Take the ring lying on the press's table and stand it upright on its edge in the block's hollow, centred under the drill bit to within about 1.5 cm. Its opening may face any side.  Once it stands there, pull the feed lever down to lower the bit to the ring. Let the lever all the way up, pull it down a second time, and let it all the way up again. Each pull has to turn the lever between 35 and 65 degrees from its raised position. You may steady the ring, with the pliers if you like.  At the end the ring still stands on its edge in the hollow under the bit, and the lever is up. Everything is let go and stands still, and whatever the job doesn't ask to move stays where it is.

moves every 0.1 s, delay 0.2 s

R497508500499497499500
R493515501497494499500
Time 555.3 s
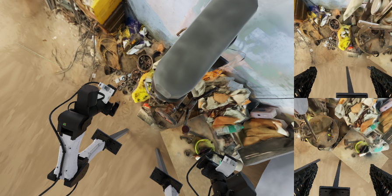C582 R574667204522589540586501449094 L454665278526586543585501447094

R488527501496489497500
R484530503496484494500
R487521502498486493500
R490520504499485492500
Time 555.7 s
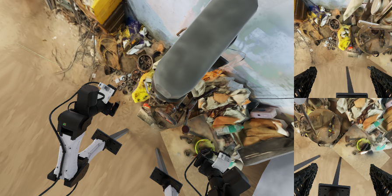C582 R570677203516592535590502456094 L454665278526586543585501447094

R491524505498485491500
R490528503497484491500
R489529504497483491500
R490529504497483490500
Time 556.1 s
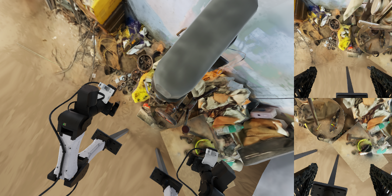C582 R564688204512594533595498470094 L454665278526586543585501447094

R490527505498483491500
R490529505497483491500
R491530505497483491500
R491529505498484491500
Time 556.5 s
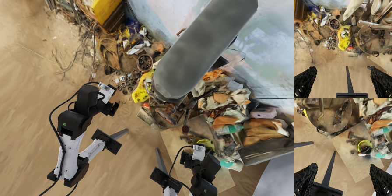C582 R560698204510595530599494485094 L454665278526586543585501447094

R490530505498483491500
R490530506498483491500
R491528506498483492500
R491530506497483492500
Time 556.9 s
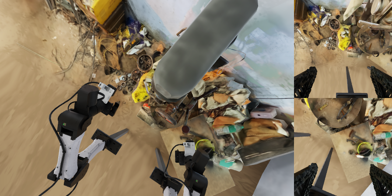C582 R554711204509596525599489505094 L454665278526586543585501447094

R491533506497483492500
R490534505496484493500
R490536505495484493500
R490536506496483493500
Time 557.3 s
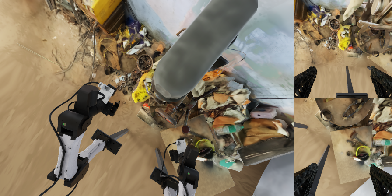C582 R548722204509597522596486523094 L454665278526586543585501447094

R490534506496484493500
R489536506496483493500
R489536508496483493500
R490534507496484493500
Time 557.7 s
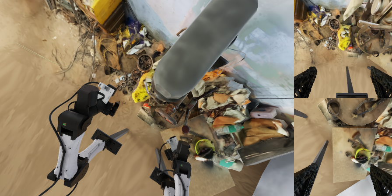C582 R543734204509598517591485540094 L454665278526586543585501447094

R491535511496483493500
R491535516496482493500
R493530515496484494500
R494528519496483494500
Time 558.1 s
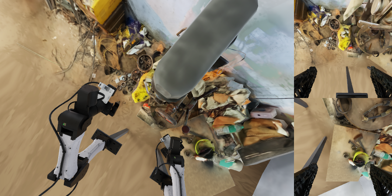C582 R539746206510599512582485556094 L454665278526586543585501447094

R495526526496481494500
R496521527497483494500
R495521533497482495500
R494521534497481494500
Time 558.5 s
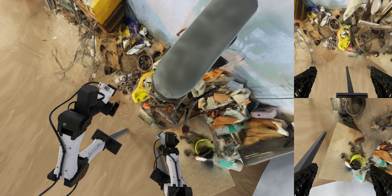C582 R536757210511599505571489570094 L454665278526586543585501447094

R495520529496483495500
R494522527495482495500
R494524527493481494500
R495522523493483495500
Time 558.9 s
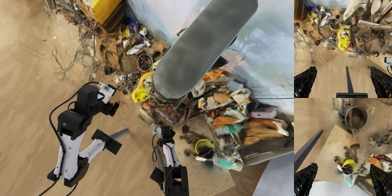C582 R533764220512599504558489580094 L454665278526586543585501447094

R494524522492481494500
R495523519492481494500
R495523518492482494500
R496521512491484495500
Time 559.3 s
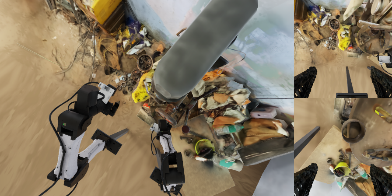C582 R530772229515599503544491589094 L454665278526586543585501447094

R498518507491486495500
R499515505491488495500
R499513499490489495500
R500511494490490495500
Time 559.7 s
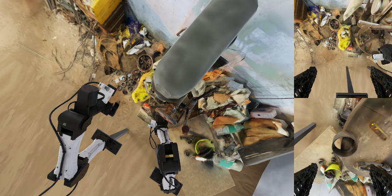C582 R529778236516599503533492594094 L454665278526586543585501447094

R501510491489492495500
R501510490489493496500
R501509491490493496500
R501509490490493496500
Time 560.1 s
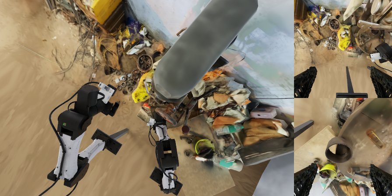C582 R527781240518598502525493597094 L454665278526586543585501447094

R501509489490493495500
R502507487490495496500
R503505485491496496500
R503503484491497496500
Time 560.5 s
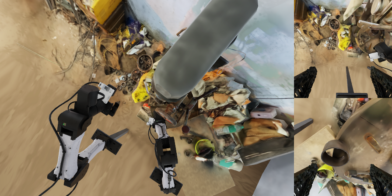C582 R527783242519598502521495598094 L454665278526586543585501447094

R503503485492498496500
R503503485492498496500
R503503485492498497500
R503503486493498497500
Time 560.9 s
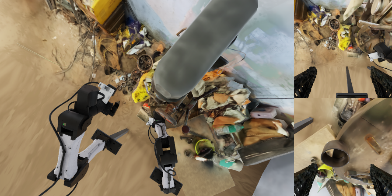C582 R527783241519598501520496598094 L454665278526586543585501447094

R503502488494499498500
R502500493496499499500
R500500496
R500500499
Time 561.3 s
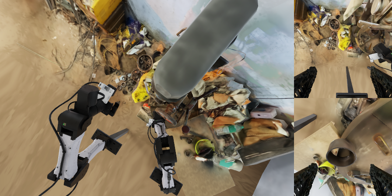C582 R528784238522598495518501598094 L454665278526586543585501447094

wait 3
R500504501
R500508500
R500515500
R499520502
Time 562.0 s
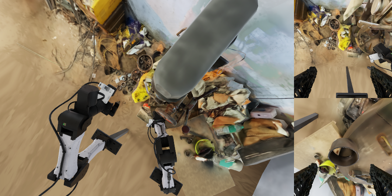C582 R528784237522597493518503598094 L454665278526586543585501447094

R499521506503500500494
R498519510505500500494
R498514513506500501492
R498511514507501501495
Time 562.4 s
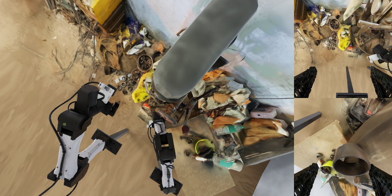C582 R528791234523597489518507598088 L454665278526586543585501447094

R498507514506501501489
R498504512506501501492
R498502511505501501495
R499502510505501501500
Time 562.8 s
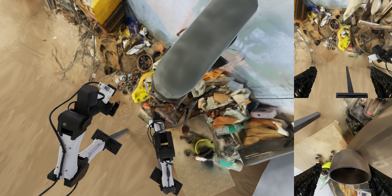C582 R528793235523597491518505598076 L454665278526586543585501447094

R499501509505501501500
R499502509505501501500
R499501508504501501474
R499501505502501500474
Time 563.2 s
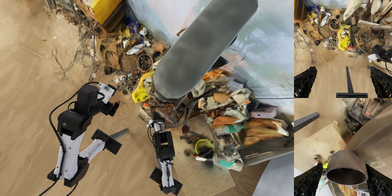C582 R528793237522597493517503598076 L454665278526586543585501447094

R500501502501501500486
R500501501501501500489
R500501501501501500489
R500501501501501500489
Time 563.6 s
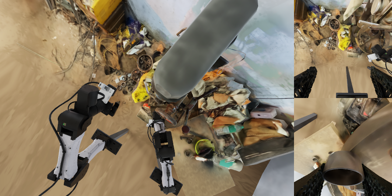C582 R528793237522597494518502598061 L454665278526586543585501447094

R500496500503502501490
R499492498505504502490
R500484494508507503490
R499477493511510505490
R499472497514513507490
R497466511519515508490
R496467526524517509490
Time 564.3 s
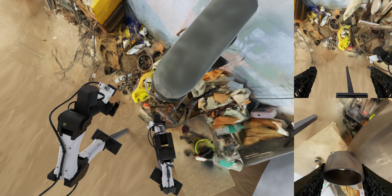C582 R528792230521598497524498597061 L454665278526586543585501447094

R498471530525519510490
R501475530525520510490
R502476529525521511490
R502475530525521511490
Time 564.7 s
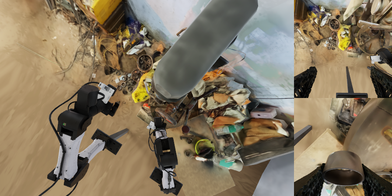C582 R528787233516598512539483591061 L454665278526586543585501447094

R501473534527521511490
R500472537528520511490
R501471537529520511490
R502470538529520511490
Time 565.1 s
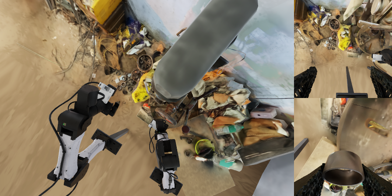C582 R528786236513596525556472578061 L454665278526586543585501447094

R502468539530521511490
R503467540531521510490
R503466539531521510490
R504467538530521509490
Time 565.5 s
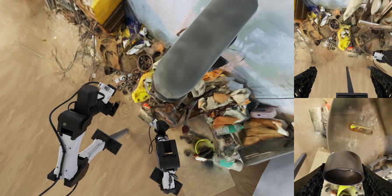C582 R528784240512590541571464560061 L454665278526586543585501447094

R505468536530521509490
R506470534530522508490
R507474530529522508490
R506476526528521508490
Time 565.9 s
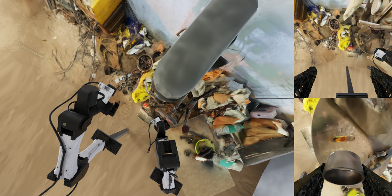C582 R529780248515580558584459536061 L454665278526586543585501447094

R505474526528521508490
R506472527529521508490
R507470528530522508490
R508470528530522508490
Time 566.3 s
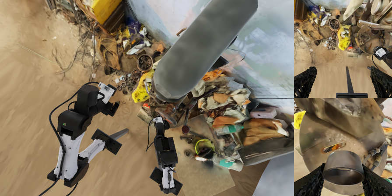C582 R530779251521572566590460515061 L454665278526586543585501447094

R509468530531522508490
R509465532532522508490
R509464532533522508490
R509464530533522508490
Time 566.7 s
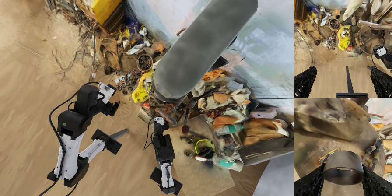C582 R532778255531559574593466489061 L454665278526586543585501447094

R509465528533523508490
R509465526532523509490
R509465524532523509490
R509467524530522508490
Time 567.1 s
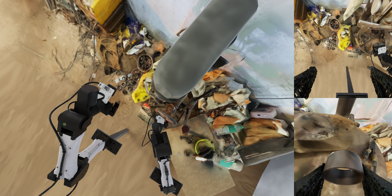C582 R533775261542545578591476465061 L454665278526586543585501447094

R508470523528520507490
R505475524524517506490
R502479525520514505490
R499485525516510504490
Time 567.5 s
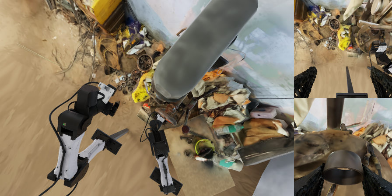C582 R534773267553533578584490447061 L454665278526586543585501447094

R497490522511507502490
R497495517507505501490
R498498512504504500490
R499498510503504500490
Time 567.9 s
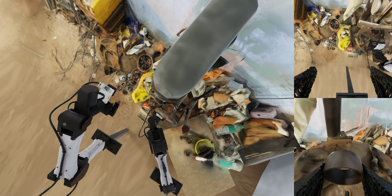C582 R533772275557526578581499442061 L454665278526586543585501447094

R500497509503503500490
R499496509503503500490
R500496507503503499490
R499498506503503499490
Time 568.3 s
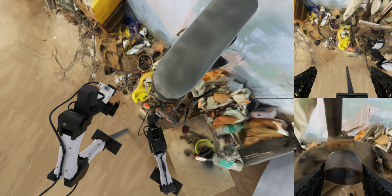C582 R532773277557526578581499441061 L454665278526586543585501447094

R499500506
R499500504
R500500502
hold
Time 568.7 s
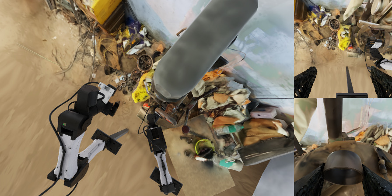C582 R532773279559523577579501439061 L454665278526586543585501447094

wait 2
R498500502
R496500504
R493501507
R491501510499499499490
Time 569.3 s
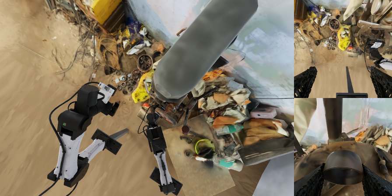C582 R531773280559523577579501439061 L454665278526586543585501447094

R490501511
R490501511
R489501511
R489501510
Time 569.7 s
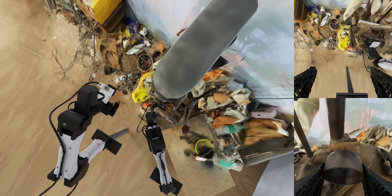C582 R529773283559522578579501439061 L454665278526586543585501447094

R490502509499499499490
R491502508
R492503507
R492503507
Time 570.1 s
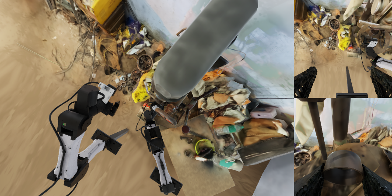C582 R526773287559522578580501440061 L454665278526586543585501447094

R495502505
R495503504
R496504504
R496504504
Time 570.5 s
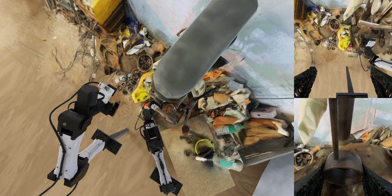C582 R524774289558522578580501440061 L454665278526586543585501447094

R496504503
R499501501
hold
hold
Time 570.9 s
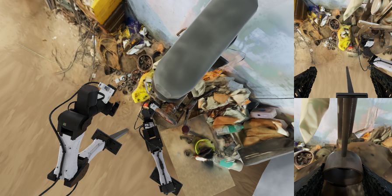C582 R522775290558522579581500441061 L454665278526586543585501447094

hold
R501500500500501500533
R501500500500501500533
R501499500500501500522
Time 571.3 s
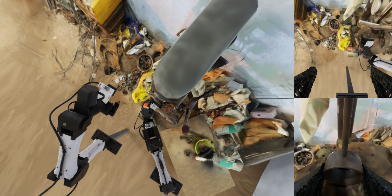C582 R522775290558522578581500441071 L454665278526586543585501447094

R500499501
R500498501
R500498501
R499496498
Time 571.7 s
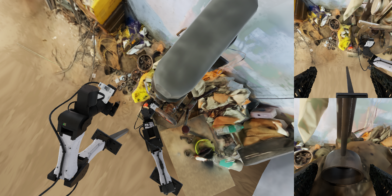C582 R522776290559523578580500440093 L454665278526586543585501447094

R498493496
R494486489
R491479483
R488464476500498501500
R485451474500498502500
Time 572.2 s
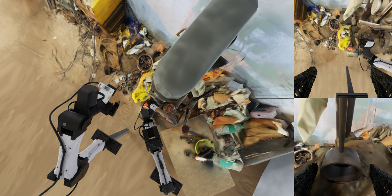C582 R522776286559524577580499440093 L454665278526586543585501447094

R484435472501497504500
R483425472502497506500
R485423467500497507500
R486427464497497507500
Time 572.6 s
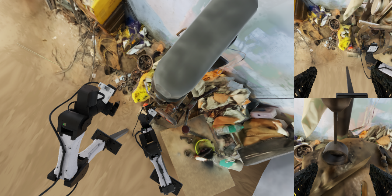C582 R517764275556528578582496443093 L454665278526586543585501447094

R488433460494496507500
R490438457492496507500
R494442456490495506500
R498446456488495506500
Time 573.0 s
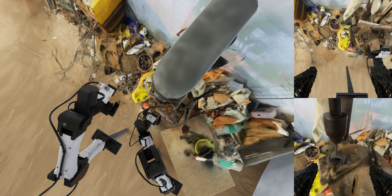C582 R512740264551533579584501446093 L454665278526586543585501447094

R506447457487496506500
R513449457486497505500
R519451457485497504500
R523453457484497503500
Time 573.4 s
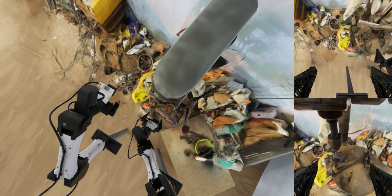C582 R512718254546540579585505448093 L454665278526586543585501447094

R524452459484498503500
R526446462485499504500
R526443462486499505500
R527443460486499505500
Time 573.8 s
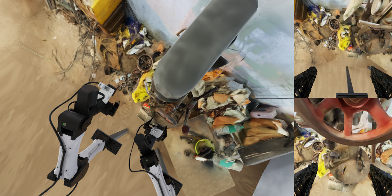C582 R517699244544549576586503449093 L454665278526586543585501447094

R529446460486499505500
R530447461486500505500
R532452466486501504486
R532456470487502504486
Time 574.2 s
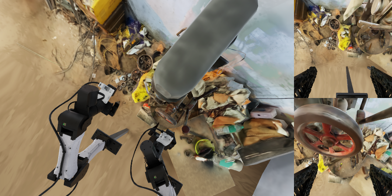C582 R525678237542556571584504447093 L454665278526586543585501447094

R529468476488502503483
R524480482488502502490
R513496487489499501494
R505504489491497501500
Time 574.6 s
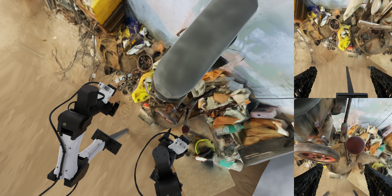C582 R535662233545561565580505440070 L454665278526586543585501447094

R501504490494496501500
R501501492497497501500
R502498494498497501500
R502497495
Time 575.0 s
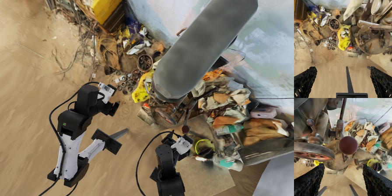C582 R536664232544566561580501440070 L454665278526586543585501447094

R502497496
R500495497
R500495497
R500494497
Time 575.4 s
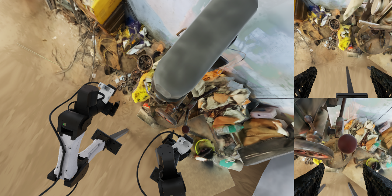C582 R537665231543568560582499442070 L454665278526586543585501447094

R501495498
R501497499
hold
hold
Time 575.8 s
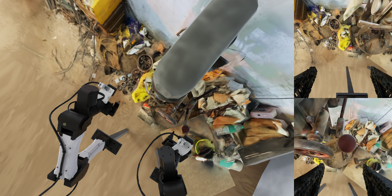C582 R536663230542567561582501443070 L454665278526586543585501447094

hold
R505502506499501501500
R510503512497501502500
R516505520494501504490
R518510528491499505490
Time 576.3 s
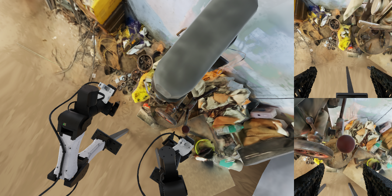C582 R539662231542567561581502441070 L454665278526586543585501447094

R515516528489497505490
R511518524489496505495
R503515515492496504489
R498511508494496503492
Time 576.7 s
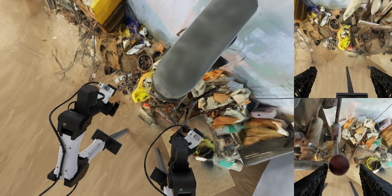C582 R546663238541573555579502439056 L454665278526586543585501447094

R496510504496497502500
R497509503496498501500
R498509504497499501500
R498508504497499501500
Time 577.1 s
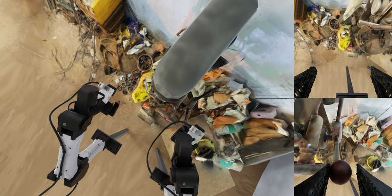C582 R546664239538575555581502441048 L454665278526586543585501447094

R499507504497499501477
R499506503498499500477
R500503501499500500487
R501502500499500499488
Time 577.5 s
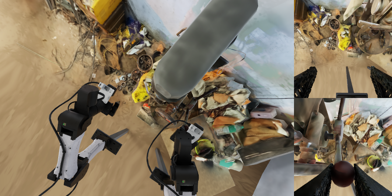C582 R545665240536576554581502442037 L454665278526586543585501447094

R501503500499500499488
R501502500499500499488
R497509495500500498490
R493516490502500497490
R488528484503500496490
R486537479504501495490
R484541477503501496490
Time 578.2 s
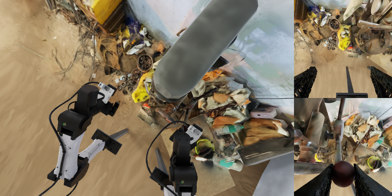C582 R544667239539573557581502442037 L454665278526586543585501447094

R484548476501501497490
R483555475500501499490
R482562473498501500490
R486554477496501502490
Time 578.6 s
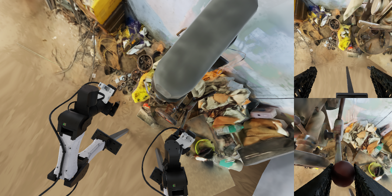C582 R541674235545561565581501442037 L454665278526586543585501447094

R489555480495501502490
R490559483496500501490
R491569483497500500490
R493560485495500501490
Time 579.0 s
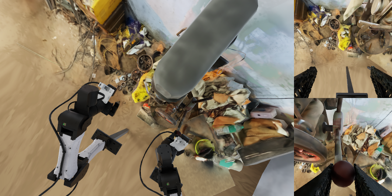C582 R539684232548556568581501441037 L454665278526586543585501447094

R496558489496500501490
R498556493498500500490
R499562493499500499490
R500558497500500499490
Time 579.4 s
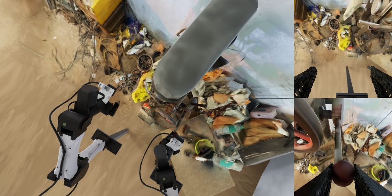C582 R537697230549554569582500442037 L454665278526586543585501447094

R501552498501500499490
R501538497
R499525495
R496502491495500504490
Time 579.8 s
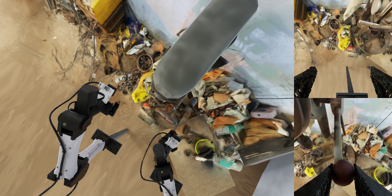C582 R538709231551549571581500442037 L454665278526586543585501447094

R493487487491500506490
R493464487489499509490
R493447487488499509490
R498437493488499510490
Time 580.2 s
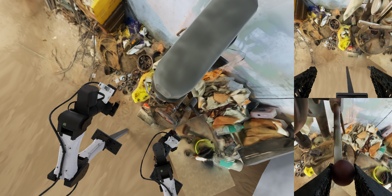C582 R538706231550554568581499441037 L454665278526586543585501447094

R502432498490500509490
R509435508490500510490
R513442514490500509490
R516451519490500509490
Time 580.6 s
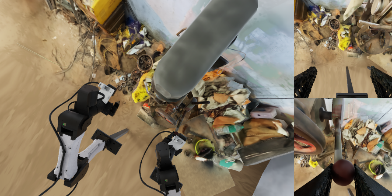C582 R539683232544566561581499442037 L454665278526586543585501447094

R519458522491500507490
R518468521492500506490
R516476519492499506490
R509489511494499504490
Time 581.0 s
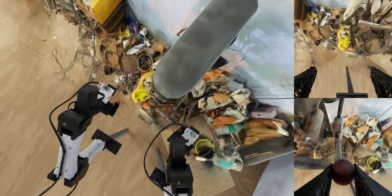C582 R545666240538574555581501441037 L454665278526586543585501447094

R509488511
R503499504508500495490
R497509496511500493490
R495514493511500493490
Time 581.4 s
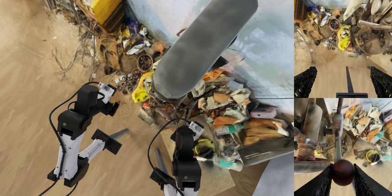C582 R545666240533582547581500442037 L454665278526586543585501447094

R491523488509501493490
R488530484507501494490
R486536480506502495490
R487542480505502496490
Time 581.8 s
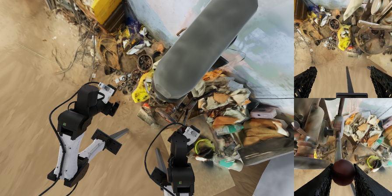C582 R543670237539572557582501443037 L454665278526586543585501447094

R486549479503502498490
R485556477501502499490
R488548480498502501490
R490552482497502502490
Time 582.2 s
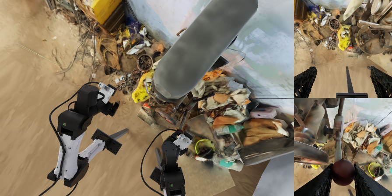C582 R540678233546561565582500442037 L454665278526586543585501447094

R491557484497501501490
R491567484498500501490
R493558486497500502490
R495557490497499501490
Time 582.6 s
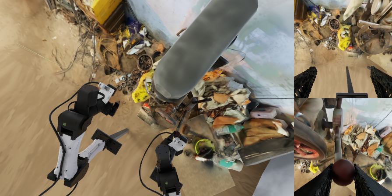C582 R538688231549555568581501441037 L454665278526586543585501447094

R497557494498499500490
R498561494499499499490
R500557497500499499490
R502551499501500499490
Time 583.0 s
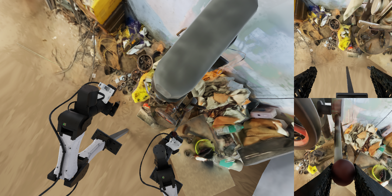C582 R537701230549553570582501442037 L454665278526586543585501447094

R501537498
R500525495
R496501491495499504490
R494485488492499506490
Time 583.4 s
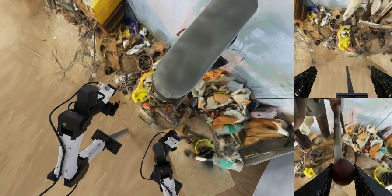C582 R538710231551549570581499442037 L454665278526586543585501447094

R493462488490499508490
R494446487488499509490
R498435493489499509490
R502431499490500509490
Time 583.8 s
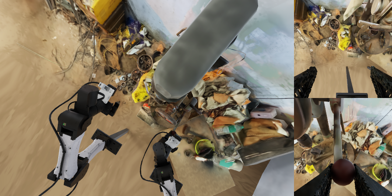C582 R537702230548558566581499442037 L454665278526586543585501447094

R509434508491500509490
R514441515490500509490
R517451519490500509490
R518458522491500508490
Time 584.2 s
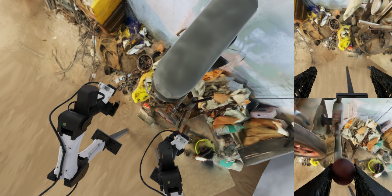C582 R540678233542568559581500442037 L454665278526586543585501447094

R514474517493500506490
R509487511494499504490
R504497505496499502516
R504497505499499501516
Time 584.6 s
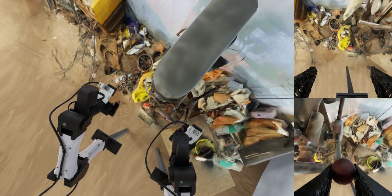C582 R545666239537576553581501441037 L454665278526586543585501447094

R504497504501500500513
R500494502
R498492501503500501500
R499492501503500501500
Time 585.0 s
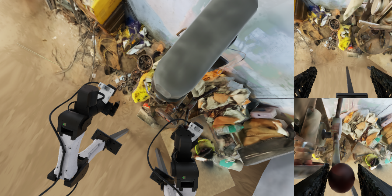C582 R546667240538578550581499442052 L454665278526586543585501447094

R493492492
R488494484
R486494480
R485494475502501501513
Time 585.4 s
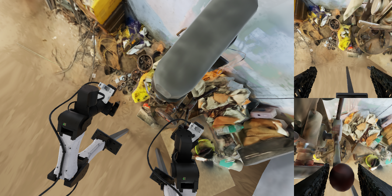C582 R546666240537577551581499442052 L454665278526586543585501447094

R487496474501502500513
R490499476500502500507
R494501480499503499500
R496502481499503499500
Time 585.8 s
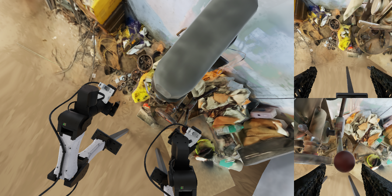C582 R541663236535576554583502444065 L454665278526586543585501447094

R496502482499503499500
R496501481500503499500
R496500481500503499500
R497500483500503499500
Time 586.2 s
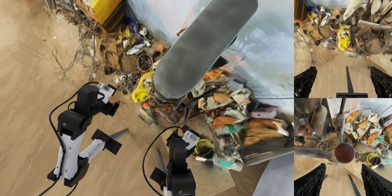C582 R540663233535577553583502444065 L454665278526586543585501447094

R499501487500504499500
R500502489500504499500
R500502490500503499500
R500502490500503499500
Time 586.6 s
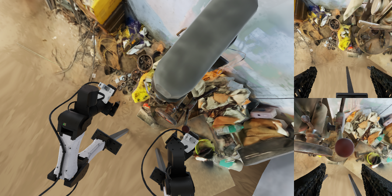C582 R539663232535577554582502443065 L454665278526586543585501447094

R501502490499503498500
R501501492
R502500495
R501500497
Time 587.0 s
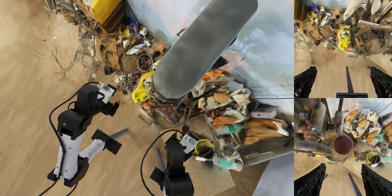C582 R539663230537577553581501442065 L454665278526586543585501447094

hold
hold
hold
hold
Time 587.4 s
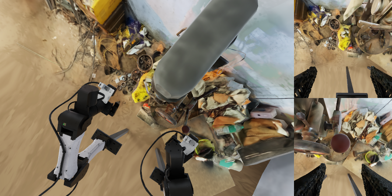C582 R539663229538577552581500441065 L454665278526586543585501447094

hold
hold
hold
hold
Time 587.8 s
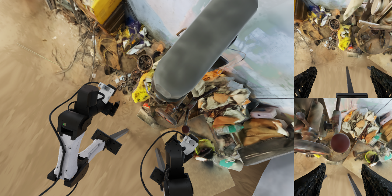C582 R539663229538577552581500441065 L454665278526586543585501447094

hold
hold
hold
hold
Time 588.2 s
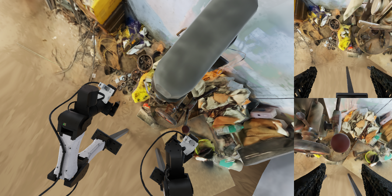C582 R539663229538577552581500441065 L454665278526586543585501447094

hold
hold
hold
hold
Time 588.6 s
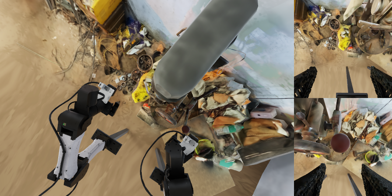C582 R539663229538577552581500441065 L454665278526586543585501447094

done
